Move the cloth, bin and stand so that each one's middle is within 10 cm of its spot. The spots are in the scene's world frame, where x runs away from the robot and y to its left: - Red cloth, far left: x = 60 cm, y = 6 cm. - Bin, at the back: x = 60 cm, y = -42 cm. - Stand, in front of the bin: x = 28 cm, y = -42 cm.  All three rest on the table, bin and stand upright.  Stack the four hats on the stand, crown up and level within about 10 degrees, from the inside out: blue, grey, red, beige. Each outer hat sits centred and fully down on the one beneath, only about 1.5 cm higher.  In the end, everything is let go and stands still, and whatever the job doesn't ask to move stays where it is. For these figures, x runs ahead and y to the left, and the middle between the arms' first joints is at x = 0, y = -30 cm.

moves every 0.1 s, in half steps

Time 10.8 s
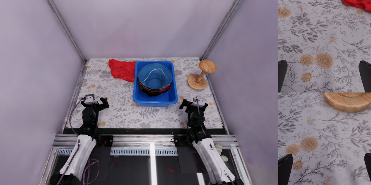C559 R587691347526515595597494475092 L427689353493515599599486510093

R509500511496498501482 L502504532492500498500
R517500522491496504482 L506508566484500498500
R528496539493492504487 L509510614473502496500
R528476553505488504500 L514476654480502492500
R520444570523480502500 L518434690497504488500
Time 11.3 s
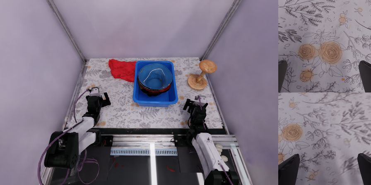C559 R595700348529531590596493472075 L427703365491545589599491515093

R517422583536476500500 L522424699501504487500
R518410589545474496500 L521444690492504488500
R523402593550474493500 L518476675478504488500
R525394596551474490500 L515502660466504489500
R529390598550476488500 L514514651460504491500
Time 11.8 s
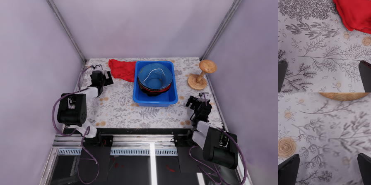C559 R601703357521530593598500478075 L430697403495553585598487514093

R533390596548478485500 L514520644456504491500
R538394593545480484500 L515522639453504491500
R539412584537480487500 L512524622453502491500
R539424580531482489500 L508526603454502492500
R539432577529482490500 L506526563457502493500
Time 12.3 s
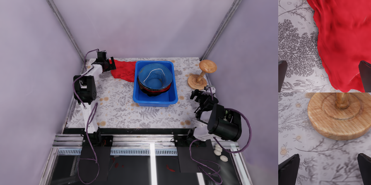C559 R608696371514517597599502485075 L433700435499570572598486515093

R537438574527482489500 L504522538462502494500
R539446570523482492500 L502516503471500496500
R541448569522484493500 L499506488481500496500
R541450569522484493500 L498500479488500496500
R540454567520484494500 L498490489
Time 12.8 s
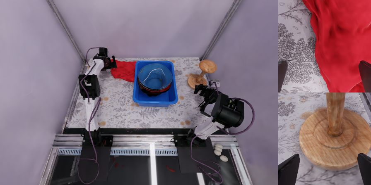C559 R617694383507511599600502492075 L433704438500579561598488516093

R538458561518484495500 L499484498
R535460556517486496500 L499482503
R527460544515488497500 L498482504
R520464537514490496500 L499480506
R511466524512492497500 L500482507
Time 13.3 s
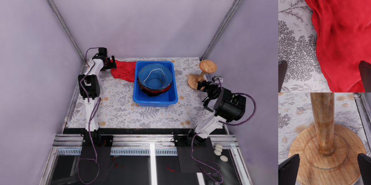C559 R622692390502506600600501498075 L433704437501580560598487517093

R507470517511494498500 L502486506
R506470513511496498500 L502488503
R508470512511498498500 L501492502
R508470512511498498500 L501494502
R508470512511498498500 L501494502
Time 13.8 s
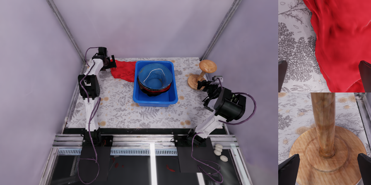C559 R622691391500505600600501500075 L433703438501580561598486516093

R508474512508498497500 L501494502
R504482507 L501494502
R502492503 L501494502
L502496499
hold
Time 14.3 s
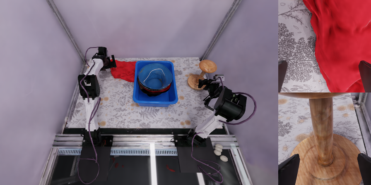C559 R623688392499502600600500501075 L433703438501579561598486516093

hold
L504514509
L506528520
L507548529
L507574532
L503600519492498503500
L503604508489498502500
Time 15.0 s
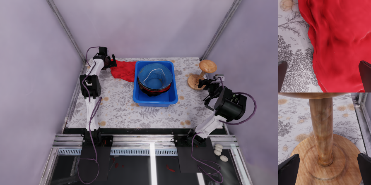C559 R623688392499502600600500501075 L433706442502578562598485516093

L502582506494498502500
L503558508
L503546508
L503550501
L501554494494500502500
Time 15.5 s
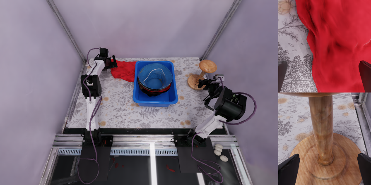C559 R623689392499502600600501501075 L434709444502577564597484516093

L502556492492500503500
L502556492492500503500
L502554492492500503500
L502550492492500503500
L502542492492500503500
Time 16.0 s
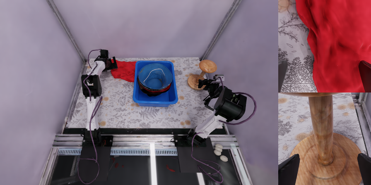C559 R623689392499503600600501501075 L433713443502578562597485517093

L501526494
L502512496
L502512496
L502510496
L502510496
L501510497
L501510497
L502510496
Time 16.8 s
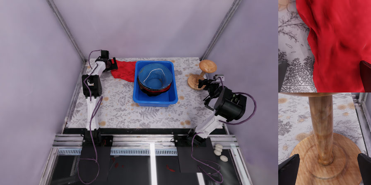C559 R623689392499503600600501501075 L434714443501578562598486517093

L502510496
L501510497
L501510497
L502508496
L501508494
L500508493
L500508493
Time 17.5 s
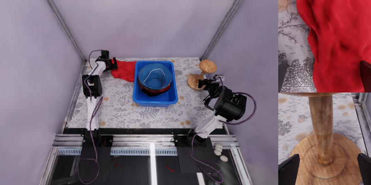C559 R623689392499503600600501501075 L434714443500578562598486517093

L501508494497500499460
L500508493497500499460
L494508492496500501460
L479510487492496503460
L479510487492496503460
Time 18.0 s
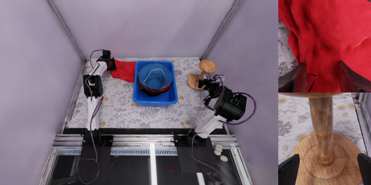C559 R623689392499502600600501501075 L437713445503577564598484515028

L478512486493496504462
L491512487494500502483
L496510486494500502488
L497508488494500502489
L498508489496500501489
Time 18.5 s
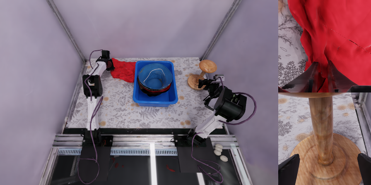C559 R623689392499502600600501501075 L435714444501577563598485516011

L478494488
L460482486
L426480482
L394478477
L364476473
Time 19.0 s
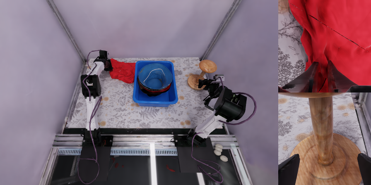C559 R623689392499502600600501501075 L430714443505578562598483514011

L346474475498496504490
L343476477500496507490
L351476482503498508490
L365476484504500509490
L374476488504500509490
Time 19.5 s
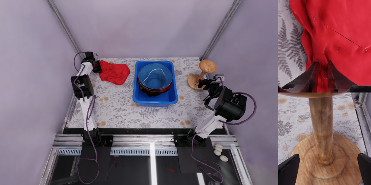C559 R623689392499502600600501501075 L407714438505580560597481516011

L394476492504498509490
L407476497505498511490
L438476508508498509490
L459476515510500508490
L470476520510500508490
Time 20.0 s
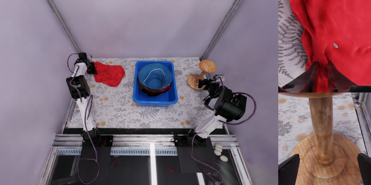C559 R623689392499502600600501501075 L398715435505582558597483516011

L472476519510498508490
L472474519510498508490
L472474519512498507490
L473474518512498507490
L476476518512498507490
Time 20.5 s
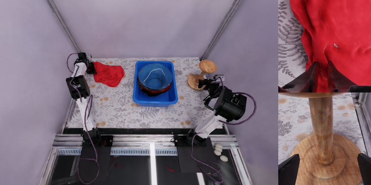C559 R623689392499502600600501501075 L396714435504582558597484516011

L482476519511498505490
L489478519511498505490
L496478519509498503490
L502478518508498502490
L506480516508500502490
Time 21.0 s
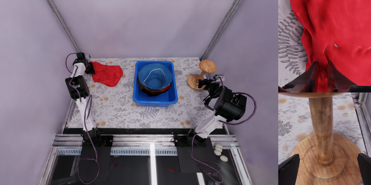C559 R623689392499502600600501501075 L393714435501581558598486517011

L507480517507500500490
L510480515509502499490
L512480514508502497490
L512482511506502498490
L512484507
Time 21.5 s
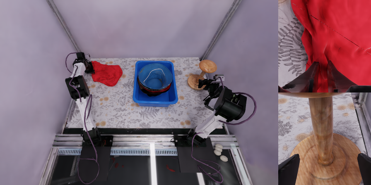C559 R623689392499502600600501501075 L392714436500580560598487517010

L508486504
L505486504
L507486503
L507488503
L506488501
L507488503
L506488501
L504488502
L504488502
L506488501
L506490501
L504490502
L504490502
L504490502
L504490502
L503492501
L503494501
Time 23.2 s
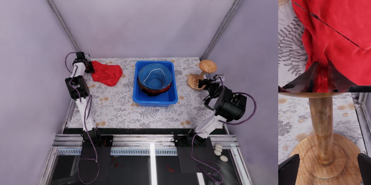C559 R623689392499502600600501501075 L392712437500579561598486517010

hold
hold
hold
hold
hold
L499502498499500498540
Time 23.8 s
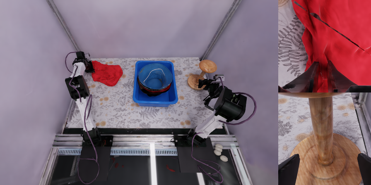C559 R623689392499502600600501501075 L393712437500579561598486517012

L499504498499500498540
L499504498499500498540
L498510494497500499540
L498510494497498499537
L498510494497498499524
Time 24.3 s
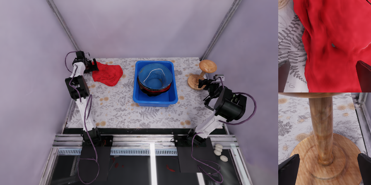C559 R623689392499502600600501501075 L393711438501578562598486516086

L497510492
L498510494
L498510494
L498510494
L496486491
L494462487
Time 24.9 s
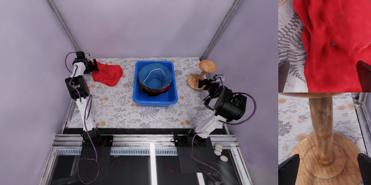C559 R623689392499502600600501501075 L393712437501579561597485517087

L495424482
L496390479
L512374468505502504500
L529372457509504506500
L558398428507506507500
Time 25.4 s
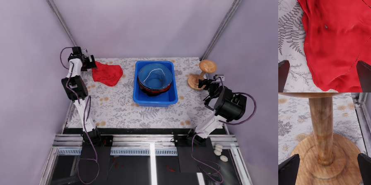C559 R623689392499502600600501501075 L395694430501579561597486517087

L585430412503508508500
L607458407504512509500
L612466416507510510500
L608470416508508512500
L602466418511506512500
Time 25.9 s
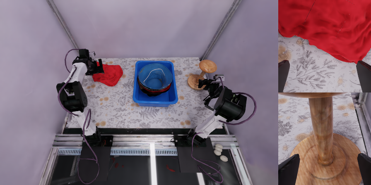C559 R623689392499502600600501501075 L419684407505580560599488507087

L600464416512504514500
L601466414509504513500
L600468412509502513500
L599472410506500513500
L598480409503498512500
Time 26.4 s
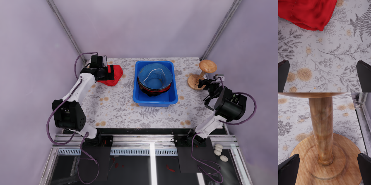C559 R623689392499502600600501501075 L443675387507575565600493497087

L598484406502498513500
L603500412499496513500
L604512419494492513500
L611528436494488513500
L616540447493486512500
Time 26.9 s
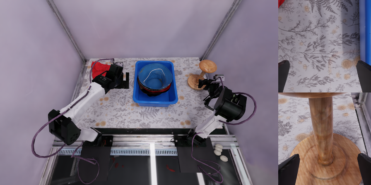C559 R623689392499502600600501501075 L470671368511574566599495489087

L609542466496482512500
L605540481498482511500
L581528499501480509500
L561518505504482507500
L528510513506484508500
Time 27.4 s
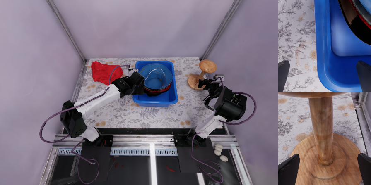C559 R623689392499502600600501501075 L490676361509576564599496490087

L508508516504486509500
L498508518504488509500
L496510519502490511500
L496512519502492511500
L498512518502494511500
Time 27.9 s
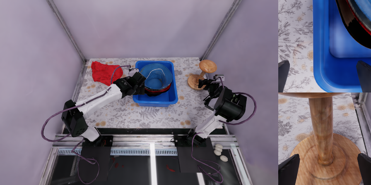C559 R623689392499502600600501501075 L491676362506576565600497494087

L498512516502494511500
L498508511503496508500
L497500507
L499496503
L502496499
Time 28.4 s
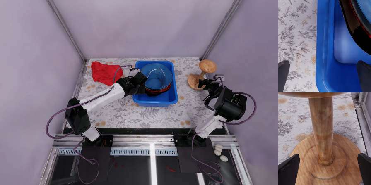C559 R623689392499502600600501501075 L490677364501575566600501497087

L503496498
L503498498
hold
hold
hold
R499502520 L500520507499502498468
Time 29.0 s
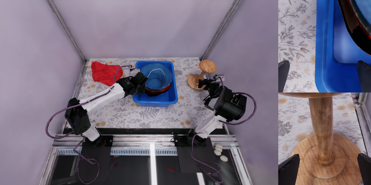C559 R623688392499502600600501501075 L490677363501575566600501497083

R499504539 L499540513499502498468
R499506560 L499566524499502498477
R498518573 L497594528
R491534569492500506500 L498598533
R491538559490502507500 L499592534
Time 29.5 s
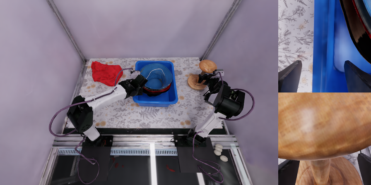C559 R624685403498498600600498502075 L490687367501575567600502497055

R496538541490502507500 L503568529496506498500
R497538531490504507500 L504552524498506497500
R496538519490502507500 L502538513498506497500
R494536513490502507500 L499532506
R492534510490502507500 L496530501496504501500
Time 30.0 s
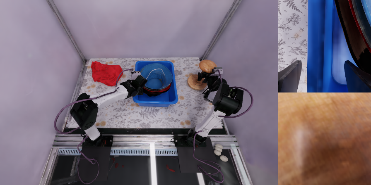C559 R624685407500498600600498500075 L492691371502573568600500496055

R492534510492502506500 L493530497494504502500
R492532510492500506500 L492530496494504502500
R491532508492500506500 L492530496494504502500
R493528507493500504500 L492528496494502502500
R495520503495500503500 L494518499
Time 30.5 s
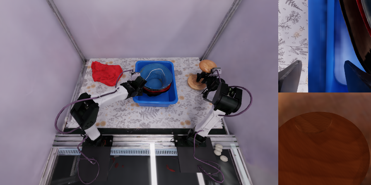C559 R623689407500502600600500500075 L491695370503575566600501495055

R499508503 L500508500
hold
R500496500
hold
hold
hold
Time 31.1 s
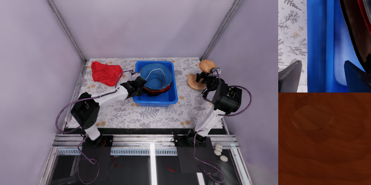C559 R623690408500502600600500500075 L491695370503575566600500495055

R499498498500500500460 L499498498500500500460
R499498498500500500460 L499498498500500500460
R499498498500500500460 L499498498500500500460
R501498497500500500463 L502498499500502500477
R502498499500500500468 L502498499498502501477
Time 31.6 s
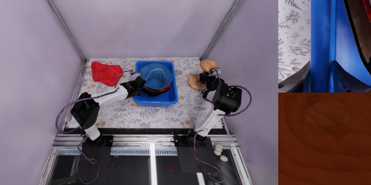C559 R623690408500503600600501500023 L491695370503575566600500496024

R503498498500500500478 L500498500498502501477
R503498498500500500478
R503498498500500500478
R502498499 L501498516
L499498534500500500490
R486480490500494500490 L501498562
R472464480500488500490 L499498585502498503490
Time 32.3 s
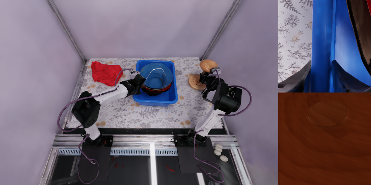C559 R623690408500503600600501500023 L491695374505576565600498495023

R441456458500476500490 L497498600503498505490
R413450438502466499490 L491498605504494507490
R389450427506454498490 L483500608504490507490
R381448426511448498490 L476500608506488508490
R379448422514446496490 L468500608507484510490
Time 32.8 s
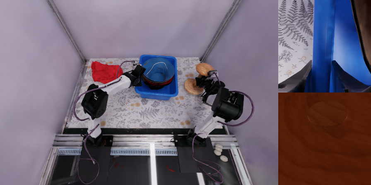C559 R609689396483509598598505517023 L495695391510577563599495491022

R378448418516446494490 L463502606505484511490
R379448412518446495490 L458502603506482513490
R381448411520446494490 L453502596506480513490
R381448411522444493490 L451502578506480513490
R382446410522444493490 L449502565504480514490
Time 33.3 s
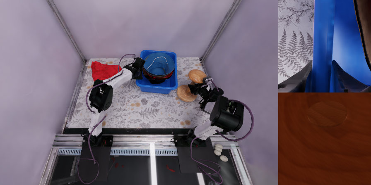C559 R591687379458508591591509541023 L496695405511577563599494490021

R378450411522442493490 L450504548506480516490
R374456411522442493490 L450504536506480516490
R372466412517440493490 L447504525506480516490
R372474412516440494490 L449504524506480516490
R374480416514442496490 L449504524506480516490
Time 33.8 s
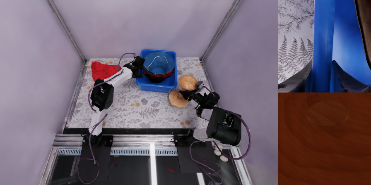C559 R570683364433504574574506567023 L497695407511577563599493490021

R374488416512442497490 L449504524506480516490
R374498418511442498490 L448504523506480516490
R376500422509442499490 L448504520506480516490
R390504432511448498490 L452504518506480516490
R401504438513452498490 L452504515506480516490
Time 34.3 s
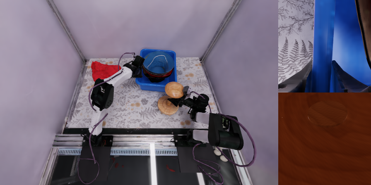C559 R547685351412503548548506588023 L496695409511577563599493491021

R431510454514466500490 L456502513506482516490
R453516469513476501490 L459504511506484516490
R475512481514486500490 L462502508506484516490
R486500490517490501490 L467502508504486514490
R491498489513494501490 L472502504503490512490
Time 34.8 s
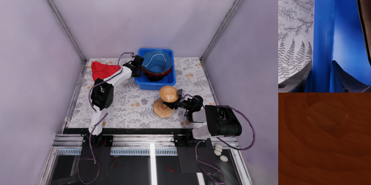C559 R540689347407502538538505592023 L493695410506576565600495496022

R493496490510494501490 L478502503502492511490
R492494488507494500490 L482504502502494511490
R492494488507494500490 L484504501501496509490
R492494488507494500490 L486502500503496508490
R492494488507494500490 L487502502503496508490
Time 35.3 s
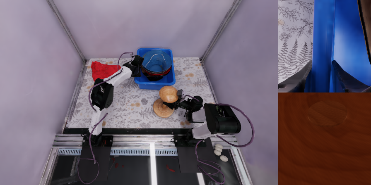C559 R540690347407502538538503593023 L492695410505576565600496497022

R493494490504494499490 L487502502503496508490
R496494493504496499490 L486502500503496508490
R498494497 L486502500503496508490
R499494498 L486502500503496508490
R499494498 L486502500503496508490
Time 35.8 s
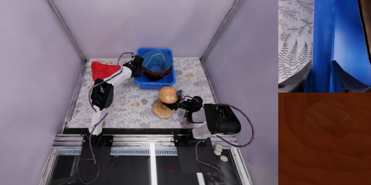C559 R539689346407501536536503593023 L492695410505576565600496497022

R500496500 L486502500501496509490
L486502500503496508490
L487502502503496508490
L487502502503496508490
L486502500503496508490
R501502502500500500540 L486502500503496508540
R501502502500500500540 L486502500503496508540
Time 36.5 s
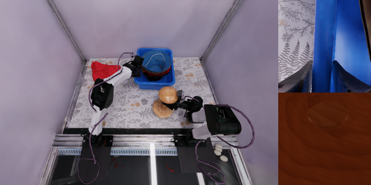C559 R539688346406501535535500594042 L489696411499575566600501500042

R501502502500500500539 L488502501502498506540
R502508499493500500506 L525494498499508491515
R502512499491502501500 L539494493497512485511
R502512499490502499500 L544494494496514483506
R502512499491502501500 L550494496497514481500
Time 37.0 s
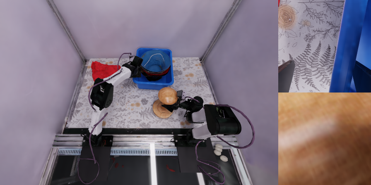C559 R539687345406500535535498594064 L484696411490574567599509505073

R502512499491502501500 L549494494497514481500
R501508502494502499500 L547494495497514481500
R513506498493504497500 L549464487498514482500
R524504496494506494500 L546436479501512483500
R540500495496510491500 L545404470499504477500
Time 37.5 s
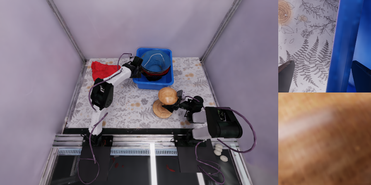C559 R540688345407502537537501593064 L485697409492577563600508503073

R549504491496512486500 L550374467499496469500
R555510492490512485500 L565364464495482453500
R554514495486512483500 L575366462491470439500
R550518500483512485500 L582394457482454423500
R544520497482512488500 L585426455471446413500
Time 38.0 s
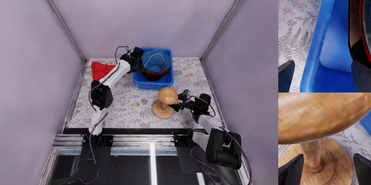C559 R551687346413512548548497588064 L492677407501579562597484519073

R533520492483508492500 L587456454462440407500
R524512493488506493500 L590470459457438403500
R515502497494502494500 L588472463458440408500
R507496500 L585462470463442412500
R505492504 L573456480472452425500
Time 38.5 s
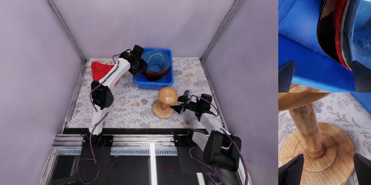C559 R554691344415519549550504586064 L504675401518585549568453557073

R507488507506500498500 L564456484480462437500
R507486510508500497500 L547460488488476453500
R508484512508500497500 L537460490494488466500
R504486509506500498500 L531448492501496473500
R503490505 L529444493506500477500
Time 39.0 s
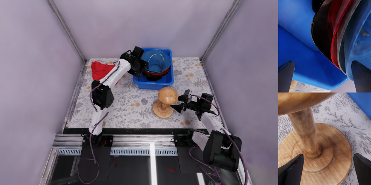C559 R555690345415519549551501586064 L507677400524587544551451571073

L526444492506502479500
L524446493507502481500
L519448492506504484500
L513454494507504488500
L508468497504502492500
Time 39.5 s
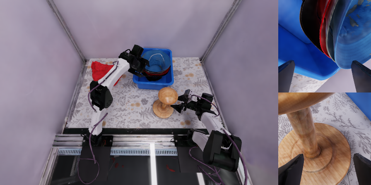C559 R555690345415519550551501586064 L510670400531584546547445569073

L506488498
L503504501
L499510503
L499510503
L499510503
L499508503
L499508503
L499508503
L501508502
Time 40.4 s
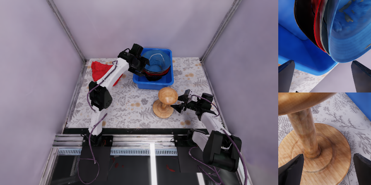C559 R555689345415519550551501586064 L510668400532582546546443569073

L501510502
L498512501
L498514501
L497516499
L499512498
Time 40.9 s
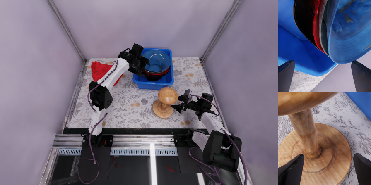C559 R555689345415519549550501586064 L510669400532583546546444569073

L498506497
hold
hold
hold
L511516505500500500512
L519532511500500500512
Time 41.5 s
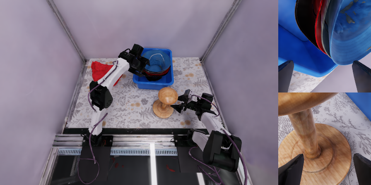C559 R555689345415519549550501586064 L510670400532583546546444569080

L530554523500500500509
L538572535
L539578541
L540572543
L539552544508500497500
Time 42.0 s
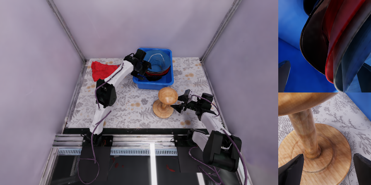C559 R555689345415519549550501586064 L514686405530586541548449572085

L539532544511500495500
L535516539513500494500
L530508531511500495500
L523500523509498496500
L519498518509500496500
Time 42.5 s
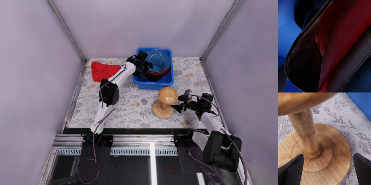C559 R555689345415519549550501586064 L517690410531584543547446570085

L515498512506500498500
L514498507506500498500
L512500507
L512500507
L511500505
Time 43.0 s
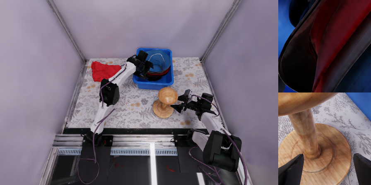C559 R555689345415519549550501586064 L518690410532583545547445569085

L507502503
L502502503
hold
L497502502
hold
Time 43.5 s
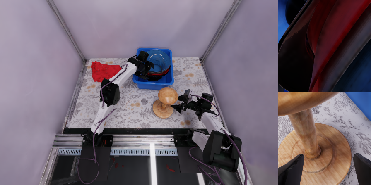C559 R555689345415519549550501586064 L519690411532583546546444568085

hold
hold
L497500499498500501460
L497500499498498501460
L497500499500498500460
L497498499500500500460
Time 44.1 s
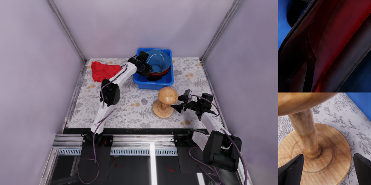C559 R555689345415519549550501586064 L519691411532583546546444569035

L499496498500500500460
L499496498500500500472
L501492502502500499486
L503488505503502498488
L503488505503502498488
L503488505503500498488
L500464500508502494490
L496438493513502491490
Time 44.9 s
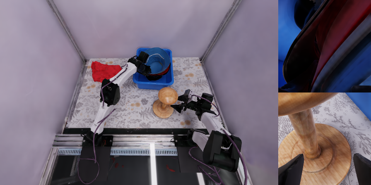C559 R555689345415519549550501586064 L519692410530584545547446570012

L490402485522500486490
L484366477528500481490
L480328470535500477490
L484292477543500471490
L486272483550498467490
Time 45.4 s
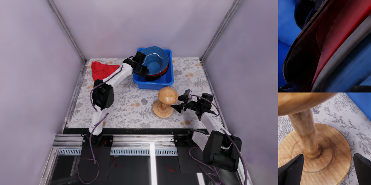C559 R555689345415519549550501586064 L513681403532581549545442568011

L484272479552498466490
L481296474548496468490
L479320473542496472490
L484354479534496475490
L488376489531496477490
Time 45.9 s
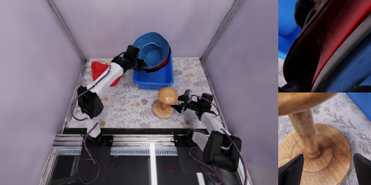C559 R555689345415519549550501586064 L509655396540568562537426557011

L495406496526496481490
L498424501521496484490
L502430506521498484490
L502430506521498484490
L503432505521498484490
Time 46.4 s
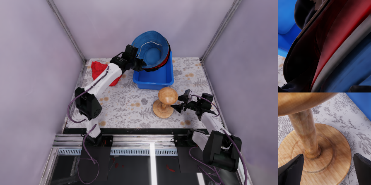C559 R555689345415519549550501586064 L508654395540567563536425556011

L505430504521498484490
L504430507522498486490
L504434509520498487490
L505454511515500490490
L504480509508500494490
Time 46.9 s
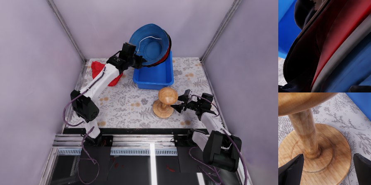C559 R555689345415519549550501586064 L508643396544557569530418549011

L504504507
L504516502
L502518503
L501518502
L501518502
L503516501
L501516502
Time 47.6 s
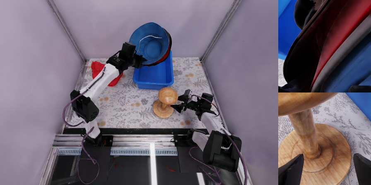C559 R555689345415519549550501586064 L509643396544556570530417548011

L502514503
L501514502
L501514502
L501512502
L501510502
L500506500
hold
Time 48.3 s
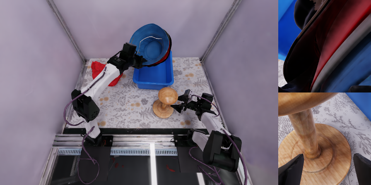C559 R555689345415519549550501586064 L509645396544557569530418549011

hold
hold
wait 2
R503500505493502507460 L467496479498504511490
R507498510484506513460 L435494459496506519490
R511498517471508522460 L387488428495514532490
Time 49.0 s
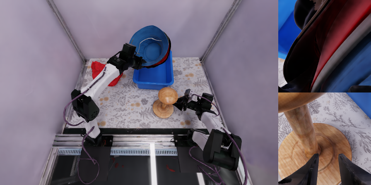C559 R556690346415519550552506585024 L506648395542561567535421551011

R514494522464510529474 L348474405496518541490
R517488525460512534479 L336454395502532549490
R516488523459512537493 L347450393506542556490
R514486522458512538500 L374468401507562565490
R514484524458512538500 L397486410504576574490
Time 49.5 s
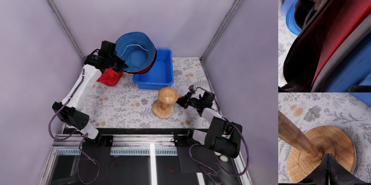C559 R559690350417516553555538574000 L477643382530572563564436543011

R515482526458512538500 L414492421506592580490
R515482526458512538500 L422496430506602585490
R514480522456512539500 L428506440506608588490
R513478520455510537500 L431518443503610592490
R511472517457510536500 L435520445506610592490
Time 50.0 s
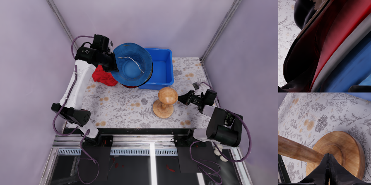C559 R562689354419513556549568555000 L464641375524580555597477492011

R507470514455508537500 L438512447512608590490
R504468507453508538500 L448500455519610586490
R502464503451508538500 L461490459525612582490
R501460502451506538500 L471484457529616579490
R500458500451506538500 L474480457532616577490
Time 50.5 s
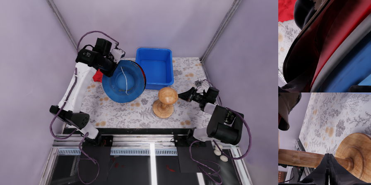C559 R563683356419512558535588531000 L457643370518584552572525435011

R498458497449506539500 L483468468540612572490
R497458495449506539500 L490464478547606567490
R498458497452506537500 L499452484562594557490
R499458498454504533500 L508438490574584549490
R499466498463504527500 L520414494594570533490
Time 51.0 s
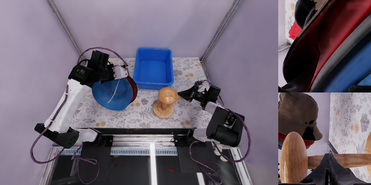C559 R563677356419512558517599504000 L456639364525572564514563424011

R499472498469504523500 L534390501610560521490
R498482494479502516500 L554370502621552501490
R498488494488500511500 L570352504625548486490
R499492496494500506500 L594338500625548467490
R499494496 L610326492622550455490
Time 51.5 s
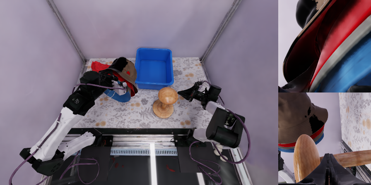C559 R563675356419512557509599493000 L465627362549524584498596473011

R501494497 L634318471614558441490
R499494498 L650310451609564430490
R499494498 L659322428599568425490
R499496498 L666340414589570424490
L669380400572572431490
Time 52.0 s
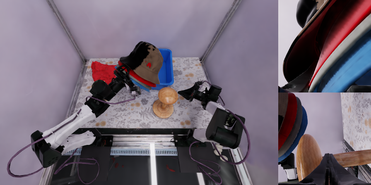C559 R563674356419511557508599493000 L494610358574471561527595514011

L669410390557572438490
L656448391543564450490
L638472404532554457490
L611480428524540465490
R499504498 L595480448521530467490
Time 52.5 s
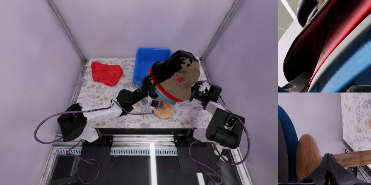C559 R563674356419511557508599494000 L529615344583450525548587513011

R499504498 L570480468516520473490
R499504498 L550482478513510477490
R499504498 L521466484512504478490
R499504498 L500448486512502478490
R499504498 L488438486510500479490
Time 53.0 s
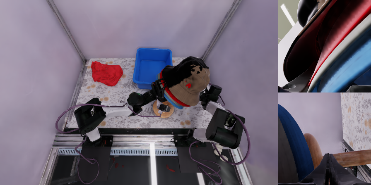C559 R563674356419511557508599494000 L539621343583447518552585512011

L487438487509500482490
L488444489508500483490
L492450491507500486490
L492456491506500487490
L493470493503500491490
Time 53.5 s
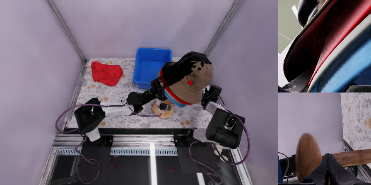C559 R563674356419511557508599493000 L538614341579440516558580515011

L498490497
hold
L501504504
L499504506
L501504504
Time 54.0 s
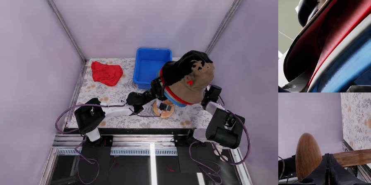C559 R563674356419511557508599493000 L537613341578439515559579515011

L501504504
L501504504
L502504503
L501504502
hold
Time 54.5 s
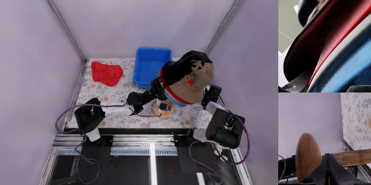C559 R563674356419511557508599493000 L538614341578440516558580515011

hold
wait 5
R497496499 L504508502
R494492499499498498500 L509518506500498500490
R494490499 L518532512498496501490
R494488499 L526546517
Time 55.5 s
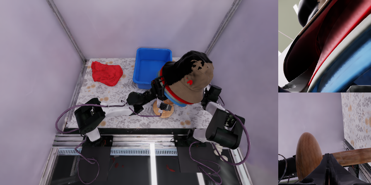C559 R563674355419511557507599491000 L538614342578440517558580515011

R497488502 L531556518498496504490
R498490504 L537562516497496507490
R499492506 L528548510499498506490
R499492506 L521532503502498503490
R499492506 L513518498
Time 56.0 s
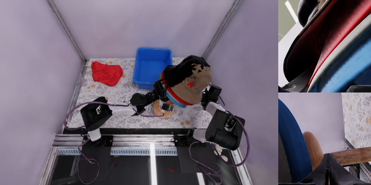C559 R563674355419511557507599491000 L542623344580444520555583513011

R499492506 L511512498
R499490506 L511512498
R502492506 L511512498
R501496504 L511512498
L511514498
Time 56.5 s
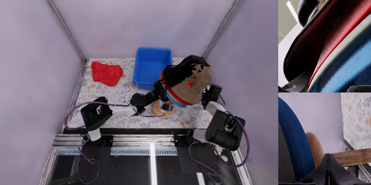C559 R563673356419512557509599492000 L541623344580443520555582514011

L511514498
L511510498
R497496495 L509508496
R496494493501494504500 L508506497
R496494493501494504500 L508508497
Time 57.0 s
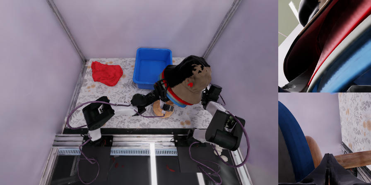C559 R563673357420513559510599492000 L542623344579442520556582516011

R496494493501494504500 L506508498
R496496493501494504500 L506508498
R496496493501494504500 L506508498
R496496493501494504500 L507508500
R496496493501494504500 L507508500
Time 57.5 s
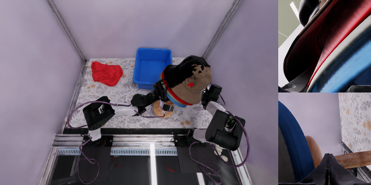C559 R563673357420513559510599492000 L542623344579442519556581516011

R496496493501494504500 L507508500
R496496493 L506508501
R497496495 L506508501
R497496495 L506508501
R496496493499496503509 L514514500499502506509
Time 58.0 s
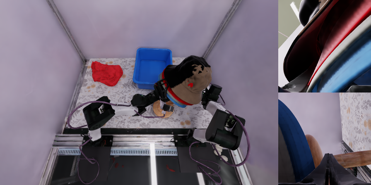C559 R563673357419512558510599493000 L542623344579441519556581516011

R496494493 L523520499499504506500
R496496493 L518536498501506512500
R495502496 L509556496501506519509
R496502498 L501572494502506525500
R498504497 L494586492502508532500
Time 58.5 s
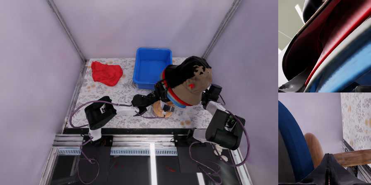C559 R563673356418511557509599493000 L542622343577439516559579518014

R496506498 L488598493501506538500
R496508498 L487606499498506544500
R496508498 L484612498497506545500
R493512497 L486618500495506547500
R493516497498498501500 L485624503492506546500
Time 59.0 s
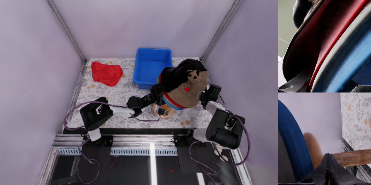C559 R562674356418511556509599494000 L537628340582445513552583523014

R496518498 L485628503489504545500
R493518497 L481634503487504545509
R491520497500498500500 L476636499485504546500
R487524494 L472642497486504548500
R485528496500496500500 L471646496484504549509
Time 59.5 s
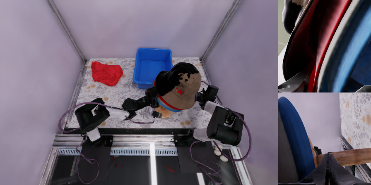C559 R560677355416511553509599493000 L531636339587453516543587524018

R485538496500496500500 L471654496483504550500
R487542499500496500500 L467664498479502552509
R484552498502496499500 L461672502477500552500
R483558499503496498500 L456680503474500551509
R484564498505496497500 L453682505471498553500
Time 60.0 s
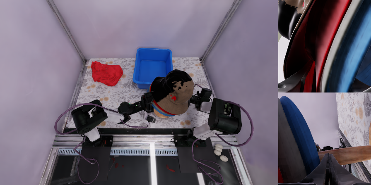C559 R555688353412511547507599490000 L526648337592465516532593521024

R486566500508496494500 L451682506471498553509
R489568502511498495500 L452672508471496550509
R492572503511500495500 L458664509473496549500
R499562503512502497500 L463648510475496545509
R503550505511506495500 L471636510477496542500
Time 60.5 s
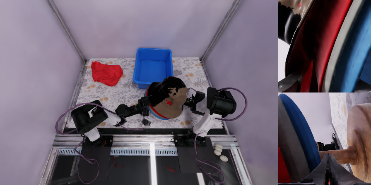C559 R553701353410510542507599492000 L522660336595476517521596517028

R503532505508508494500 L473630511478496539500
R505520504503510493500 L474626512477496537509
R504514502499510496500 L474622512476496535500
R504514502495510496500 L473618511474496534500
R504514502494512494500 L473616511474496534509
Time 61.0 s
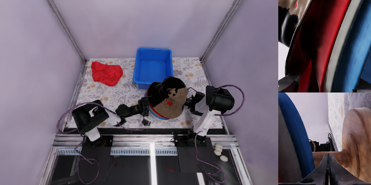C559 R553702353409508541508600498000 L522662336596478518519597518032

R503518501492512496500 L473614511474496534500
R504518502492512496500 L475608509475496531500
R504514507494510494500 L478596510478494529509
R507510510495510496500 L482586509479494526500
R506508508496506498500 L485580510479494523509
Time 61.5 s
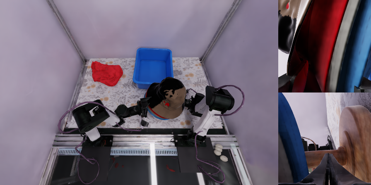C559 R553704353411510544509599495000 L520666336597482517515598516039

R503504505 L487576509479494523509
L487574509481494522500
L487570509481494522500
L488566511482494519509
L488564511482494519500
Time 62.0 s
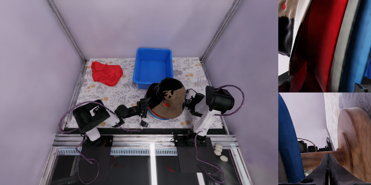C559 R553704353412511545510599494000 L520669336597485518513598514044

L491558511483494518500
L492550510485494517509
L492548510484494516500
L492546510486494514500
L497536509489496512509
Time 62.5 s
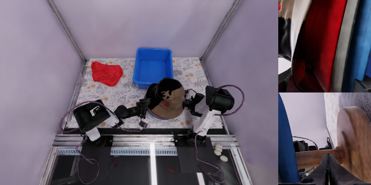C559 R553705353412511545509599494000 L519671336597487518511599513048

L498534511489496512500
L499532510491496511500
L501528509491496511509
L503526508492496510500
L502524506492498510500
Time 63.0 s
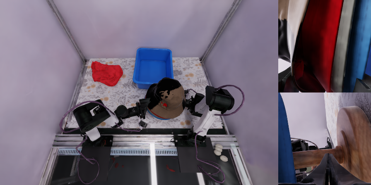C559 R553705353412511545509599494000 L518673337597490520509599510051

L503518505494498506509
L502514503496500505500
L502510503
L503506501499500503509
hold
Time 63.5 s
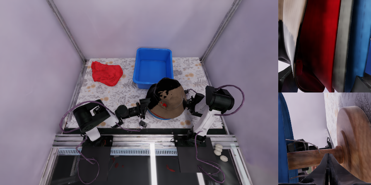C559 R553705353412511545509599494000 L518675337597493521505600508055

hold
L503494498502502499509
L503490498
L503490498
L502488496
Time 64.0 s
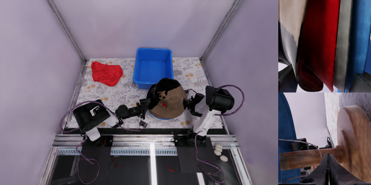C559 R553705353411511545509599494000 L518677338598495522503600506057

L502484496504502495500
L502484496504502495500
L502484496504502495500
L502484496504502495500
L502484496504502495500
R515500504500506500490 L499488496505502497521
R530500509500512500500 L497492495503502498521
R549500513500520500500 L494492494505502497517
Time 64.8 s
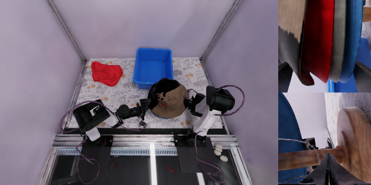C559 R555704354413511547509599493000 L518683338597504523495600501077

R564500517500526500500 L493472490512504489500
R572498517502530499500 L486464486514506486500
R576496517502530499500 L476462482514506486500
R576488517502530499500 L462462475514508488500
R576480517501530497500 L454456471514510488500
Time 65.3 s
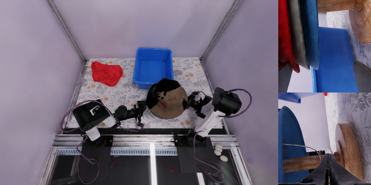C559 R569705357424511564506599490000 L511692338596514526487599494078

R582432493502534496500 L453444466517514489500
R590384469504540495500 L460434464518516488500
R564366467504530495500 L475432466519518489500
R524382467498514501500 L485440467519518489500
R489430481488500511500 L501444473521518488500
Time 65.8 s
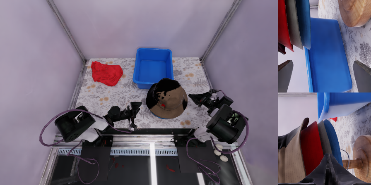C559 R584682355440509579512599497000 L501692336595520526482598490078

R484460487482498517500 L509450477520518487500
R486482490486498512500 L516446480522516486500
R488490493492498506500 L518436483524516482500
R493492497 L519432485527516479500
R494494499 L521426484528516477500
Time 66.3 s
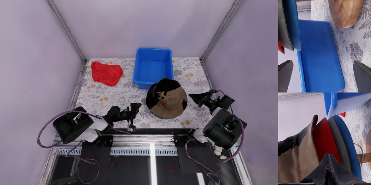C559 R583679354439511578503599488000 L500694334594524523479597488078

R494494499504498495500 L518424488528514477500
R494494499506498494500 L514430493523510477500
R496494501506498494500 L511440495520506479500
R496496501504498495500 L507452500516502484500
L504466502511500488500
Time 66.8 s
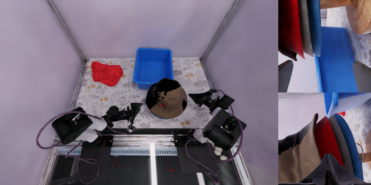C559 R582678354438511578505599490000 L502687333597515519485599498078

L502478503507498493500
L501486502504498495500
L501496502
L498500504
L498504504
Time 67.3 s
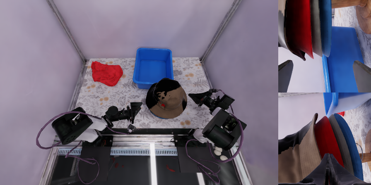C559 R582678354438511578506599490000 L502684333598511519489599501078

L498506504
L498506504
L499506503
L499506503
L498506501
L498506501
L500506500
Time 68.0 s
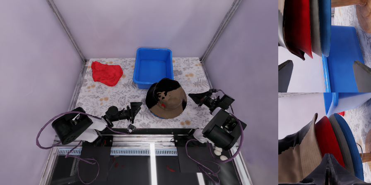C559 R582678354438511578506599490000 L502684333597511520489599501078

L500504500
R487478499500496500500 L500504500
R473458496500490500500 L500504500
R448450491500480500500 L500504500
R432454488498472501500
R432494485493472504500
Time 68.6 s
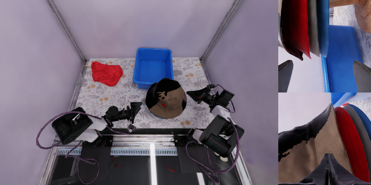C559 R575670353430511571510599494000 L502685333597511520488599501078

R441524484493476507500
R465544487493484507500
R481552489494490506500
R489558491494496506500
R491556489
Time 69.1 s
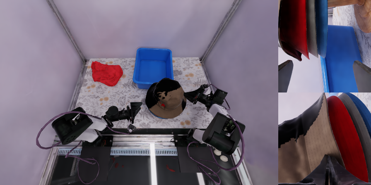C559 R569675353425512565509599492000 L502685333597512520488599500078

R494536492
R501512494499500503500
R515488497498506504500
R528472498498510504500
R550474503498520504500
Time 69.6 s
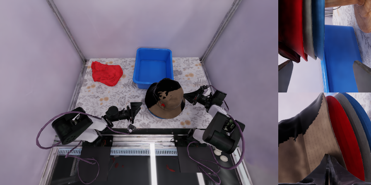C559 R570675353426512566509599492000 L502685333597512520488599500078

R570484508499528503500
R568514505498530504500
R561534505496526505500
R537538502496516505500
R521540498493510507500
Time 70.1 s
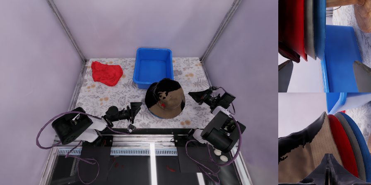C559 R581675355436511576509599493000 L502685333597512520488599500078

R507530496494506506500
R504522495494504506500
R504522495494504506500
R504522495493504507500
R503522493493504507500
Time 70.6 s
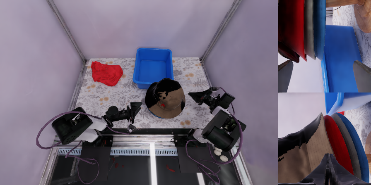C559 R582676355437511577509599493000 L502685333597512520488599500078

R503518493493504507500
R502512496496504505500
R502504499
hold
hold
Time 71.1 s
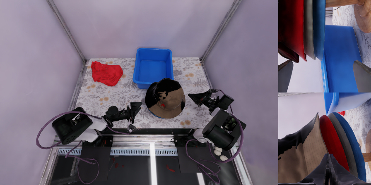C559 R582678354438511578506599491000 L502685333597512520488599500078

hold
hold
hold
L513508484500494500460
L528516470497488499460
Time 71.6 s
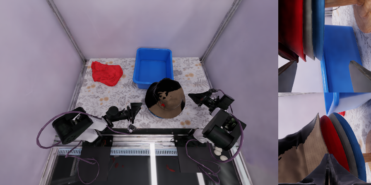C559 R582678354438511578506599491000 L503686332597512520487599500054

L548528449497480499460
L552532444496470498460
R498526497499498498500 L551526450499458496464
R494550494499496498500 L549512462501450490482
R489588488500494500500 L563490482505444482500
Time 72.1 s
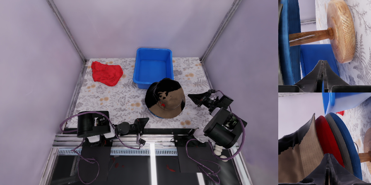C559 R582682354437511577504599489000 L516699315594522526478598496000

R484610484502492499500 L570482494504442478500
R472604473508484494500 L579484507503440479500
R463584467514478488500 L582488511502442482500
R440552456520466487500 L581494521501446487500
R416532446519454492500 L576504524501450494500
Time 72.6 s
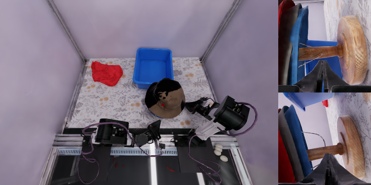C559 R576702348432516571505599484000 L535698313585511552490599494000

R406510459518450495500 L553510539500462500500
R403496473516450502500 L539510551501472502500
R418486485512462504500 L518508553501484504500
R437484496512470507500 L512502554501488502500
R465470502507482507500 L507484539501492502500
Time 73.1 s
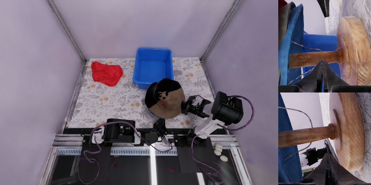C559 R561705344416516552512599490000 L542700321576512564490599493000

R484456506509490506500 L509470518
R492448503507494507500 L511472502
R494442502507494507500 L512468499
R492450498503494508500 L513458498500502493500
R489460495499494510500 L513452498501502490500
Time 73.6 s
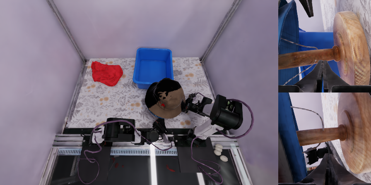C559 R560700344416515552513599493000 L541702322575516565486599493000

R491468497499494510500 L513450498501502490500
R492472498501492509500 L515452497501502487500
R491476497503492508500 L513456498501502490500
R492476498503492508500 L513458498501502490500
R493476500508492504500 L513460498501504490500
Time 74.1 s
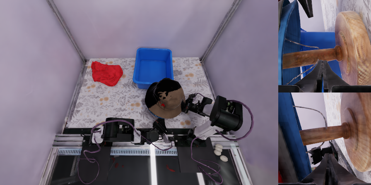C559 R560699344416515552511599489000 L541701322575515565486599493000

R494476502509492506500 L515458497501504490500
R494478502509494503500 L513460498501502490500
R497484502508496502500 L510472501500502493500
R498490501506498501500 L504490499
L500506500
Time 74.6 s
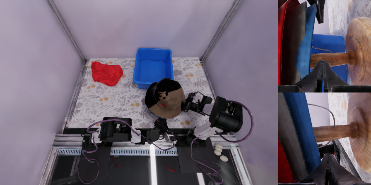C559 R559696344414512550510599494000 L543695322576511564492599493000

L498510501
L497508502
L497508502
L497508502
R499504498 L497508502
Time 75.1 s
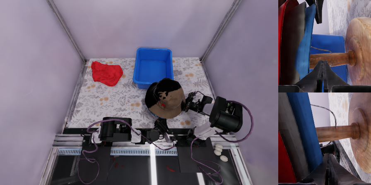C559 R559696344414511550509599495000 L543695322576511564491599493000

R499504498 L497506499
R499504498 L497506499
R499504498 L497506499
R499506496 L497506499
R502514496 L496516498
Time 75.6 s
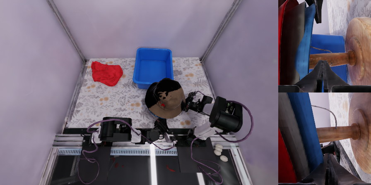C559 R560696345414511550509599494000 L543695322576511564491599493000

R502524496 L498524497
R520530494497508499500 L492532481
R539530493502516499500 L488538464
R575516491503534498500 L480526434
R605504488505548497500 L470512407
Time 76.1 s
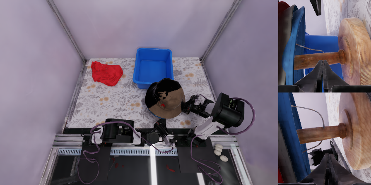C559 R566701344420512558509599491000 L542699317577513562488599494000

R608480522505548497500 L388488447498526497500
R591462554504544499500 L309468505495550496500
R551436555504526499500 L315446554496550493500
R537414552504518499500 L396414560497542478500
R532396548502514499500 L477402537501548468500
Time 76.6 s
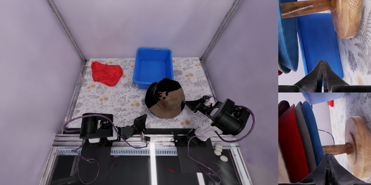C559 R579693349434510574507600493000 L511696323585518549483598494000

R523392538499512498500 L475428531504556481500
R516414528494512502500 L454446540504552492500
R517434525491510501500 L457450533506550494500
R516464521489510502500 L478470503503552501500
R514486517489510502500 L488498486500548507500
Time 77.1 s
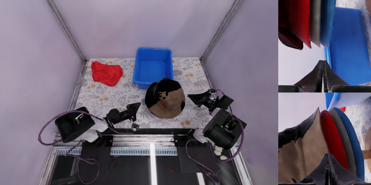C559 R581678353435508576506600494000 L501683337594507535492600501000

R511498512491508501500 L503518472495540511500
R509502511494508499500 L511518469496528508500
R509502511495508496500 L514512474496520505500
R509502511497508495500 L511504483499512503500
R508502509497506495500 L508500490500508500500
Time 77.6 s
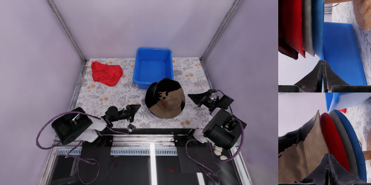C559 R581678353437510577505599491000 L501686334597512522488599500000

R504498507 L507498493
R503498505 L504496495
R502496503 L503496498
L503496501
L503496501
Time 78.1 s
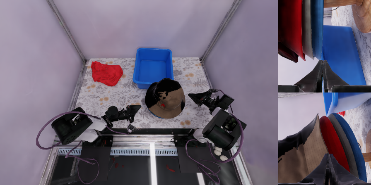C559 R582678354438512578505599489000 L501686333597512520488599500000

L501496502
L502496503
L502498503
hold
hold
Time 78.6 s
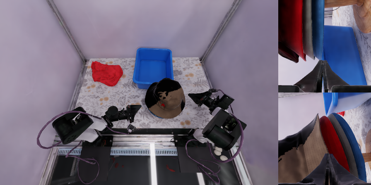C559 R582678354438512578506599490000 L502686333597511520488599500000

L499496503
hold
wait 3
L514508486498492501500
L528516470498486501500
L548528449497478499500
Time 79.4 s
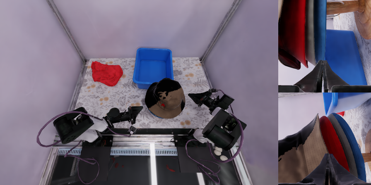C559 R582678354438512578506599490000 L506686329598511519488599501000

L551540447494468499500
R497524495 L549542455493456497500
R494550492503496501500 L547526466497448492500
R491586487501494502500 L557504484500442486500
R483620478498492504500 L559502494500438486500
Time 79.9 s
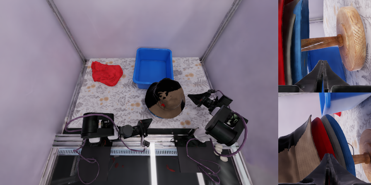C559 R582685354437512577506599490000 L521696313594515530485599498000

R466618463499484503500 L566506509499438488500
R452600450506478498500 L568514515497438492500
R427566441509466496500 L565526526497442499500
R405546433507458500500 L560536529497448507500
R396522449507454503500 L540538546499460510500
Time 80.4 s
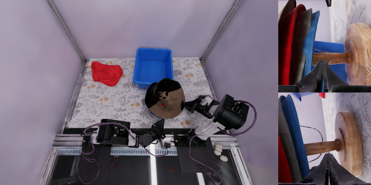C559 R573701348426515565511599491000 L541694313583507556495600494000

R398510462503456508500 L523538557499470513500
R417502476501466509500 L504534560499482513500
R437500484498476511500 L497528560499486510500
R463484488493488512500 L494516542498492508500
R481468489493494512500 L498506518500498507500
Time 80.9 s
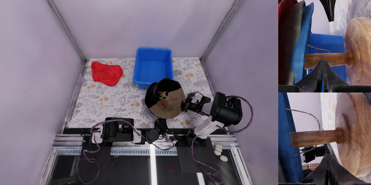C559 R560702346414513550514599497000 L543696322576510564493600494000

R489458488491498511500 L499502503499500506500
R493454486492498510500 L500494500
R492464484489498512500 L500486500
R493474486486498512500 L500480500
R493484486489498512500 L500476500
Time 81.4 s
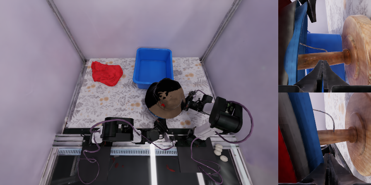C559 R560696346414513550513599497000 L543697322576512564489599494000

R492488488491498511500 L502478499
R493490490494498509500 L502482499
R493492490494498509500 L502486499
R493492490496498508500 L502486499
R493492490494498509500 L502486499
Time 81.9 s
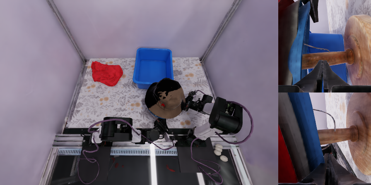C559 R560695346414513550513599495000 L543696322576512564490599494000

R493492490496498508500 L502488499
R493494490496498508500 L500496500
R493496490497498507500
R493496490499498506500
R496498493
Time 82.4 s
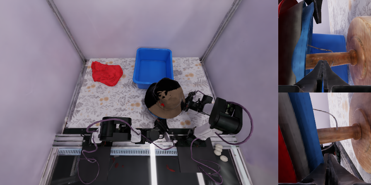C559 R559695345414513550510599493000 L543694322576511564491599493000

R498496497
hold
hold
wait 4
R503498501
R504494499
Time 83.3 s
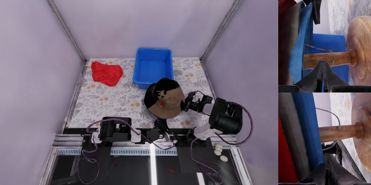C559 R559694344414511549509599493000 L543694322576511564491599493000

R507490500
R509486503502502499500
R510486508
R510490508
R510492508
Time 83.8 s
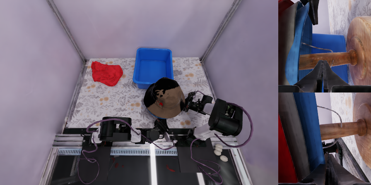C559 R558693343413512548509599493000 L543694322576511564491599493000

R510494508
R510496508
R508496509
R507496507
R506498506
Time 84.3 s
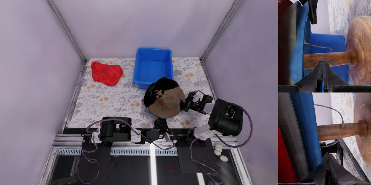C559 R559693344413511549509599493000 L543694322576511564491599493000

R502500503
hold
hold
hold
hold
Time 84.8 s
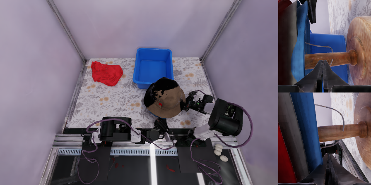C559 R559692344414511549509599495000 L543694322576511564491599493000

hold
hold
hold
hold
R499504496
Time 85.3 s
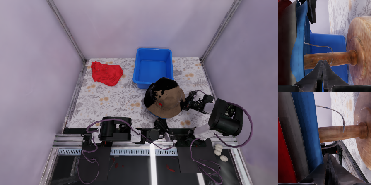C559 R559692345414511549509599495000 L543694322576511564491599493000

R502512496 L499510498
R502522496497502499500 L498520497
R520530494497510499500 L494530480
R536536493499516498500 L489532462
R570528487501534497500 L480518430
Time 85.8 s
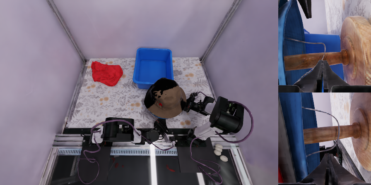C559 R563696344416511554508599492000 L542699321576512564490599493000

R595516480502544496500 L472504403
R603486521504546495500 L391478445501526497500
R592464559504540495500 L312456503499552496500
R550444558504524495500 L317436554500550493500
R535430553504516495500 L397406559500544478500
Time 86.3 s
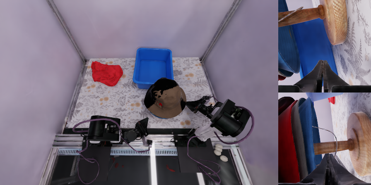C559 R579692348433509573505600492000 L512701320583521552480598493000

R528422549499514496500 L478398536503550472500
R518422538495512496500 L478426529506558487500
R513440530492512498500 L459446537508554497500
R514454529492512498500 L461456531508552502500
R515476526492510496500 L479482502506552508500
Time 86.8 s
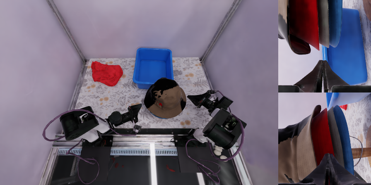C559 R580679351434507575504600493000 L502684336592506538494600499000

R514492524494510494500 L489506488502548513500
R512498521496508493500 L503518472497538514500
R511502519496508493500 L510518472497528509500
R512502518498508489500 L514508474499520506500
R512504518498508489500 L511502483502514503500
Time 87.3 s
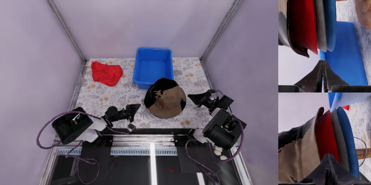C559 R581678352435508576502600491000 L501685334597510523489599499000

R511504517499508491500 L508502490502508503500
R507506510499506491500 L506502494502506503500
R503504505501504494500 L505500497
L504496499
L503492501
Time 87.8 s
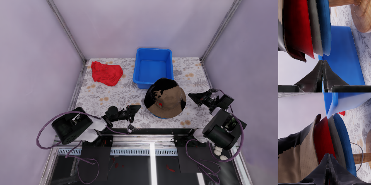C559 R582678354438511578505599490000 L501686333597513520487599500000

L504490502
L504492502
L501496502
hold
hold
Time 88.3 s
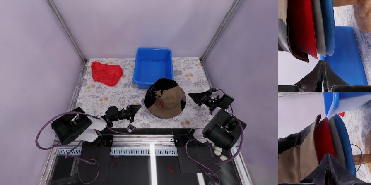C559 R582678355438511578507599491000 L502685333597512520488599501000

R498502497
R498502497
R498502497
R513494501498506501540 L483482497497500509540
R528488503498512501540 L467466493494500521540
R545480506498518501540 L450448490494500531540
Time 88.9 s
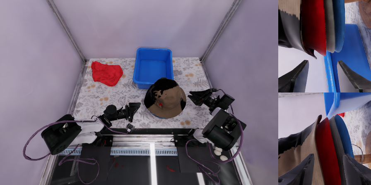C559 R583677354439511579507599491040 L499676333597510521489599505039

R559474509498524501540 L441460487487500542540
R558474512498522501540 L446528483472500555540
R552474513498520501537 L451570484463500560538
R538478513499514498516 L462578479466502549515
R527484511501510497508 L477572479472504533509
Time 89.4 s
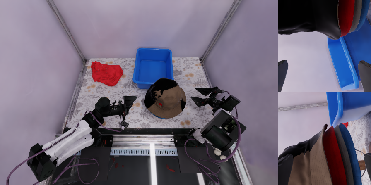C559 R589675355446511584503599489092 L492667333594526523473596503091

R521486510502506496500 L488560482478504522500
R520488508502506496500 L492542488486504514500
R520490508501506494500 L496526493491502508500
R520490508501506494500 L497518495494502506500
R517492508501506497500 L499510496495502503500
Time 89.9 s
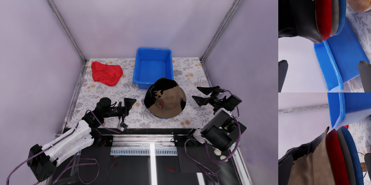C559 R591673356448511585504599490092 L490673331592534520466594497091

R509498503 L501506497
R503504501
hold
L501494502
L501494502
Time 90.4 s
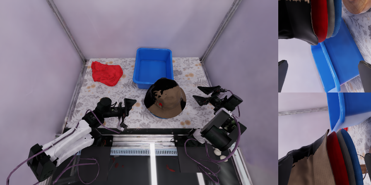C559 R592673356449511585505599490092 L490674331592535519465594496091

L501494502
hold
hold
hold
R497504499
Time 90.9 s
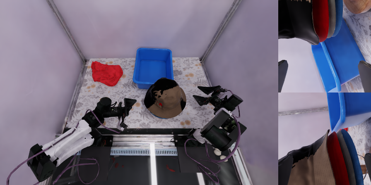C559 R592673356449511586505599490092 L490673331592535519465594496091

R497504499
R496504498
R496504498
R496504498
R497504499
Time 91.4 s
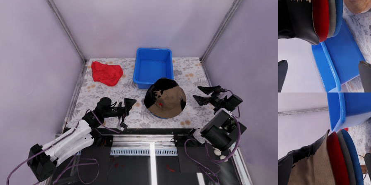C559 R592673356449511586505599490092 L490673331592535519465594496091

hold
hold
hold
hold
hold
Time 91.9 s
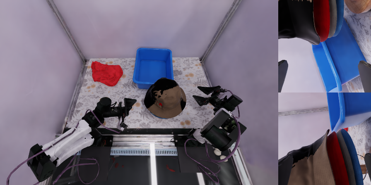C559 R592673356449511586504599490092 L490673331592534519466594496091

hold
hold
hold
hold
hold
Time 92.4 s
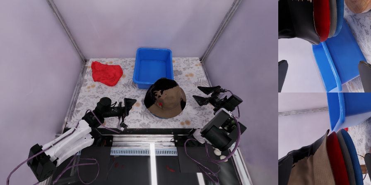C559 R592673356449511586504599490092 L490673331592534519466594496091

done
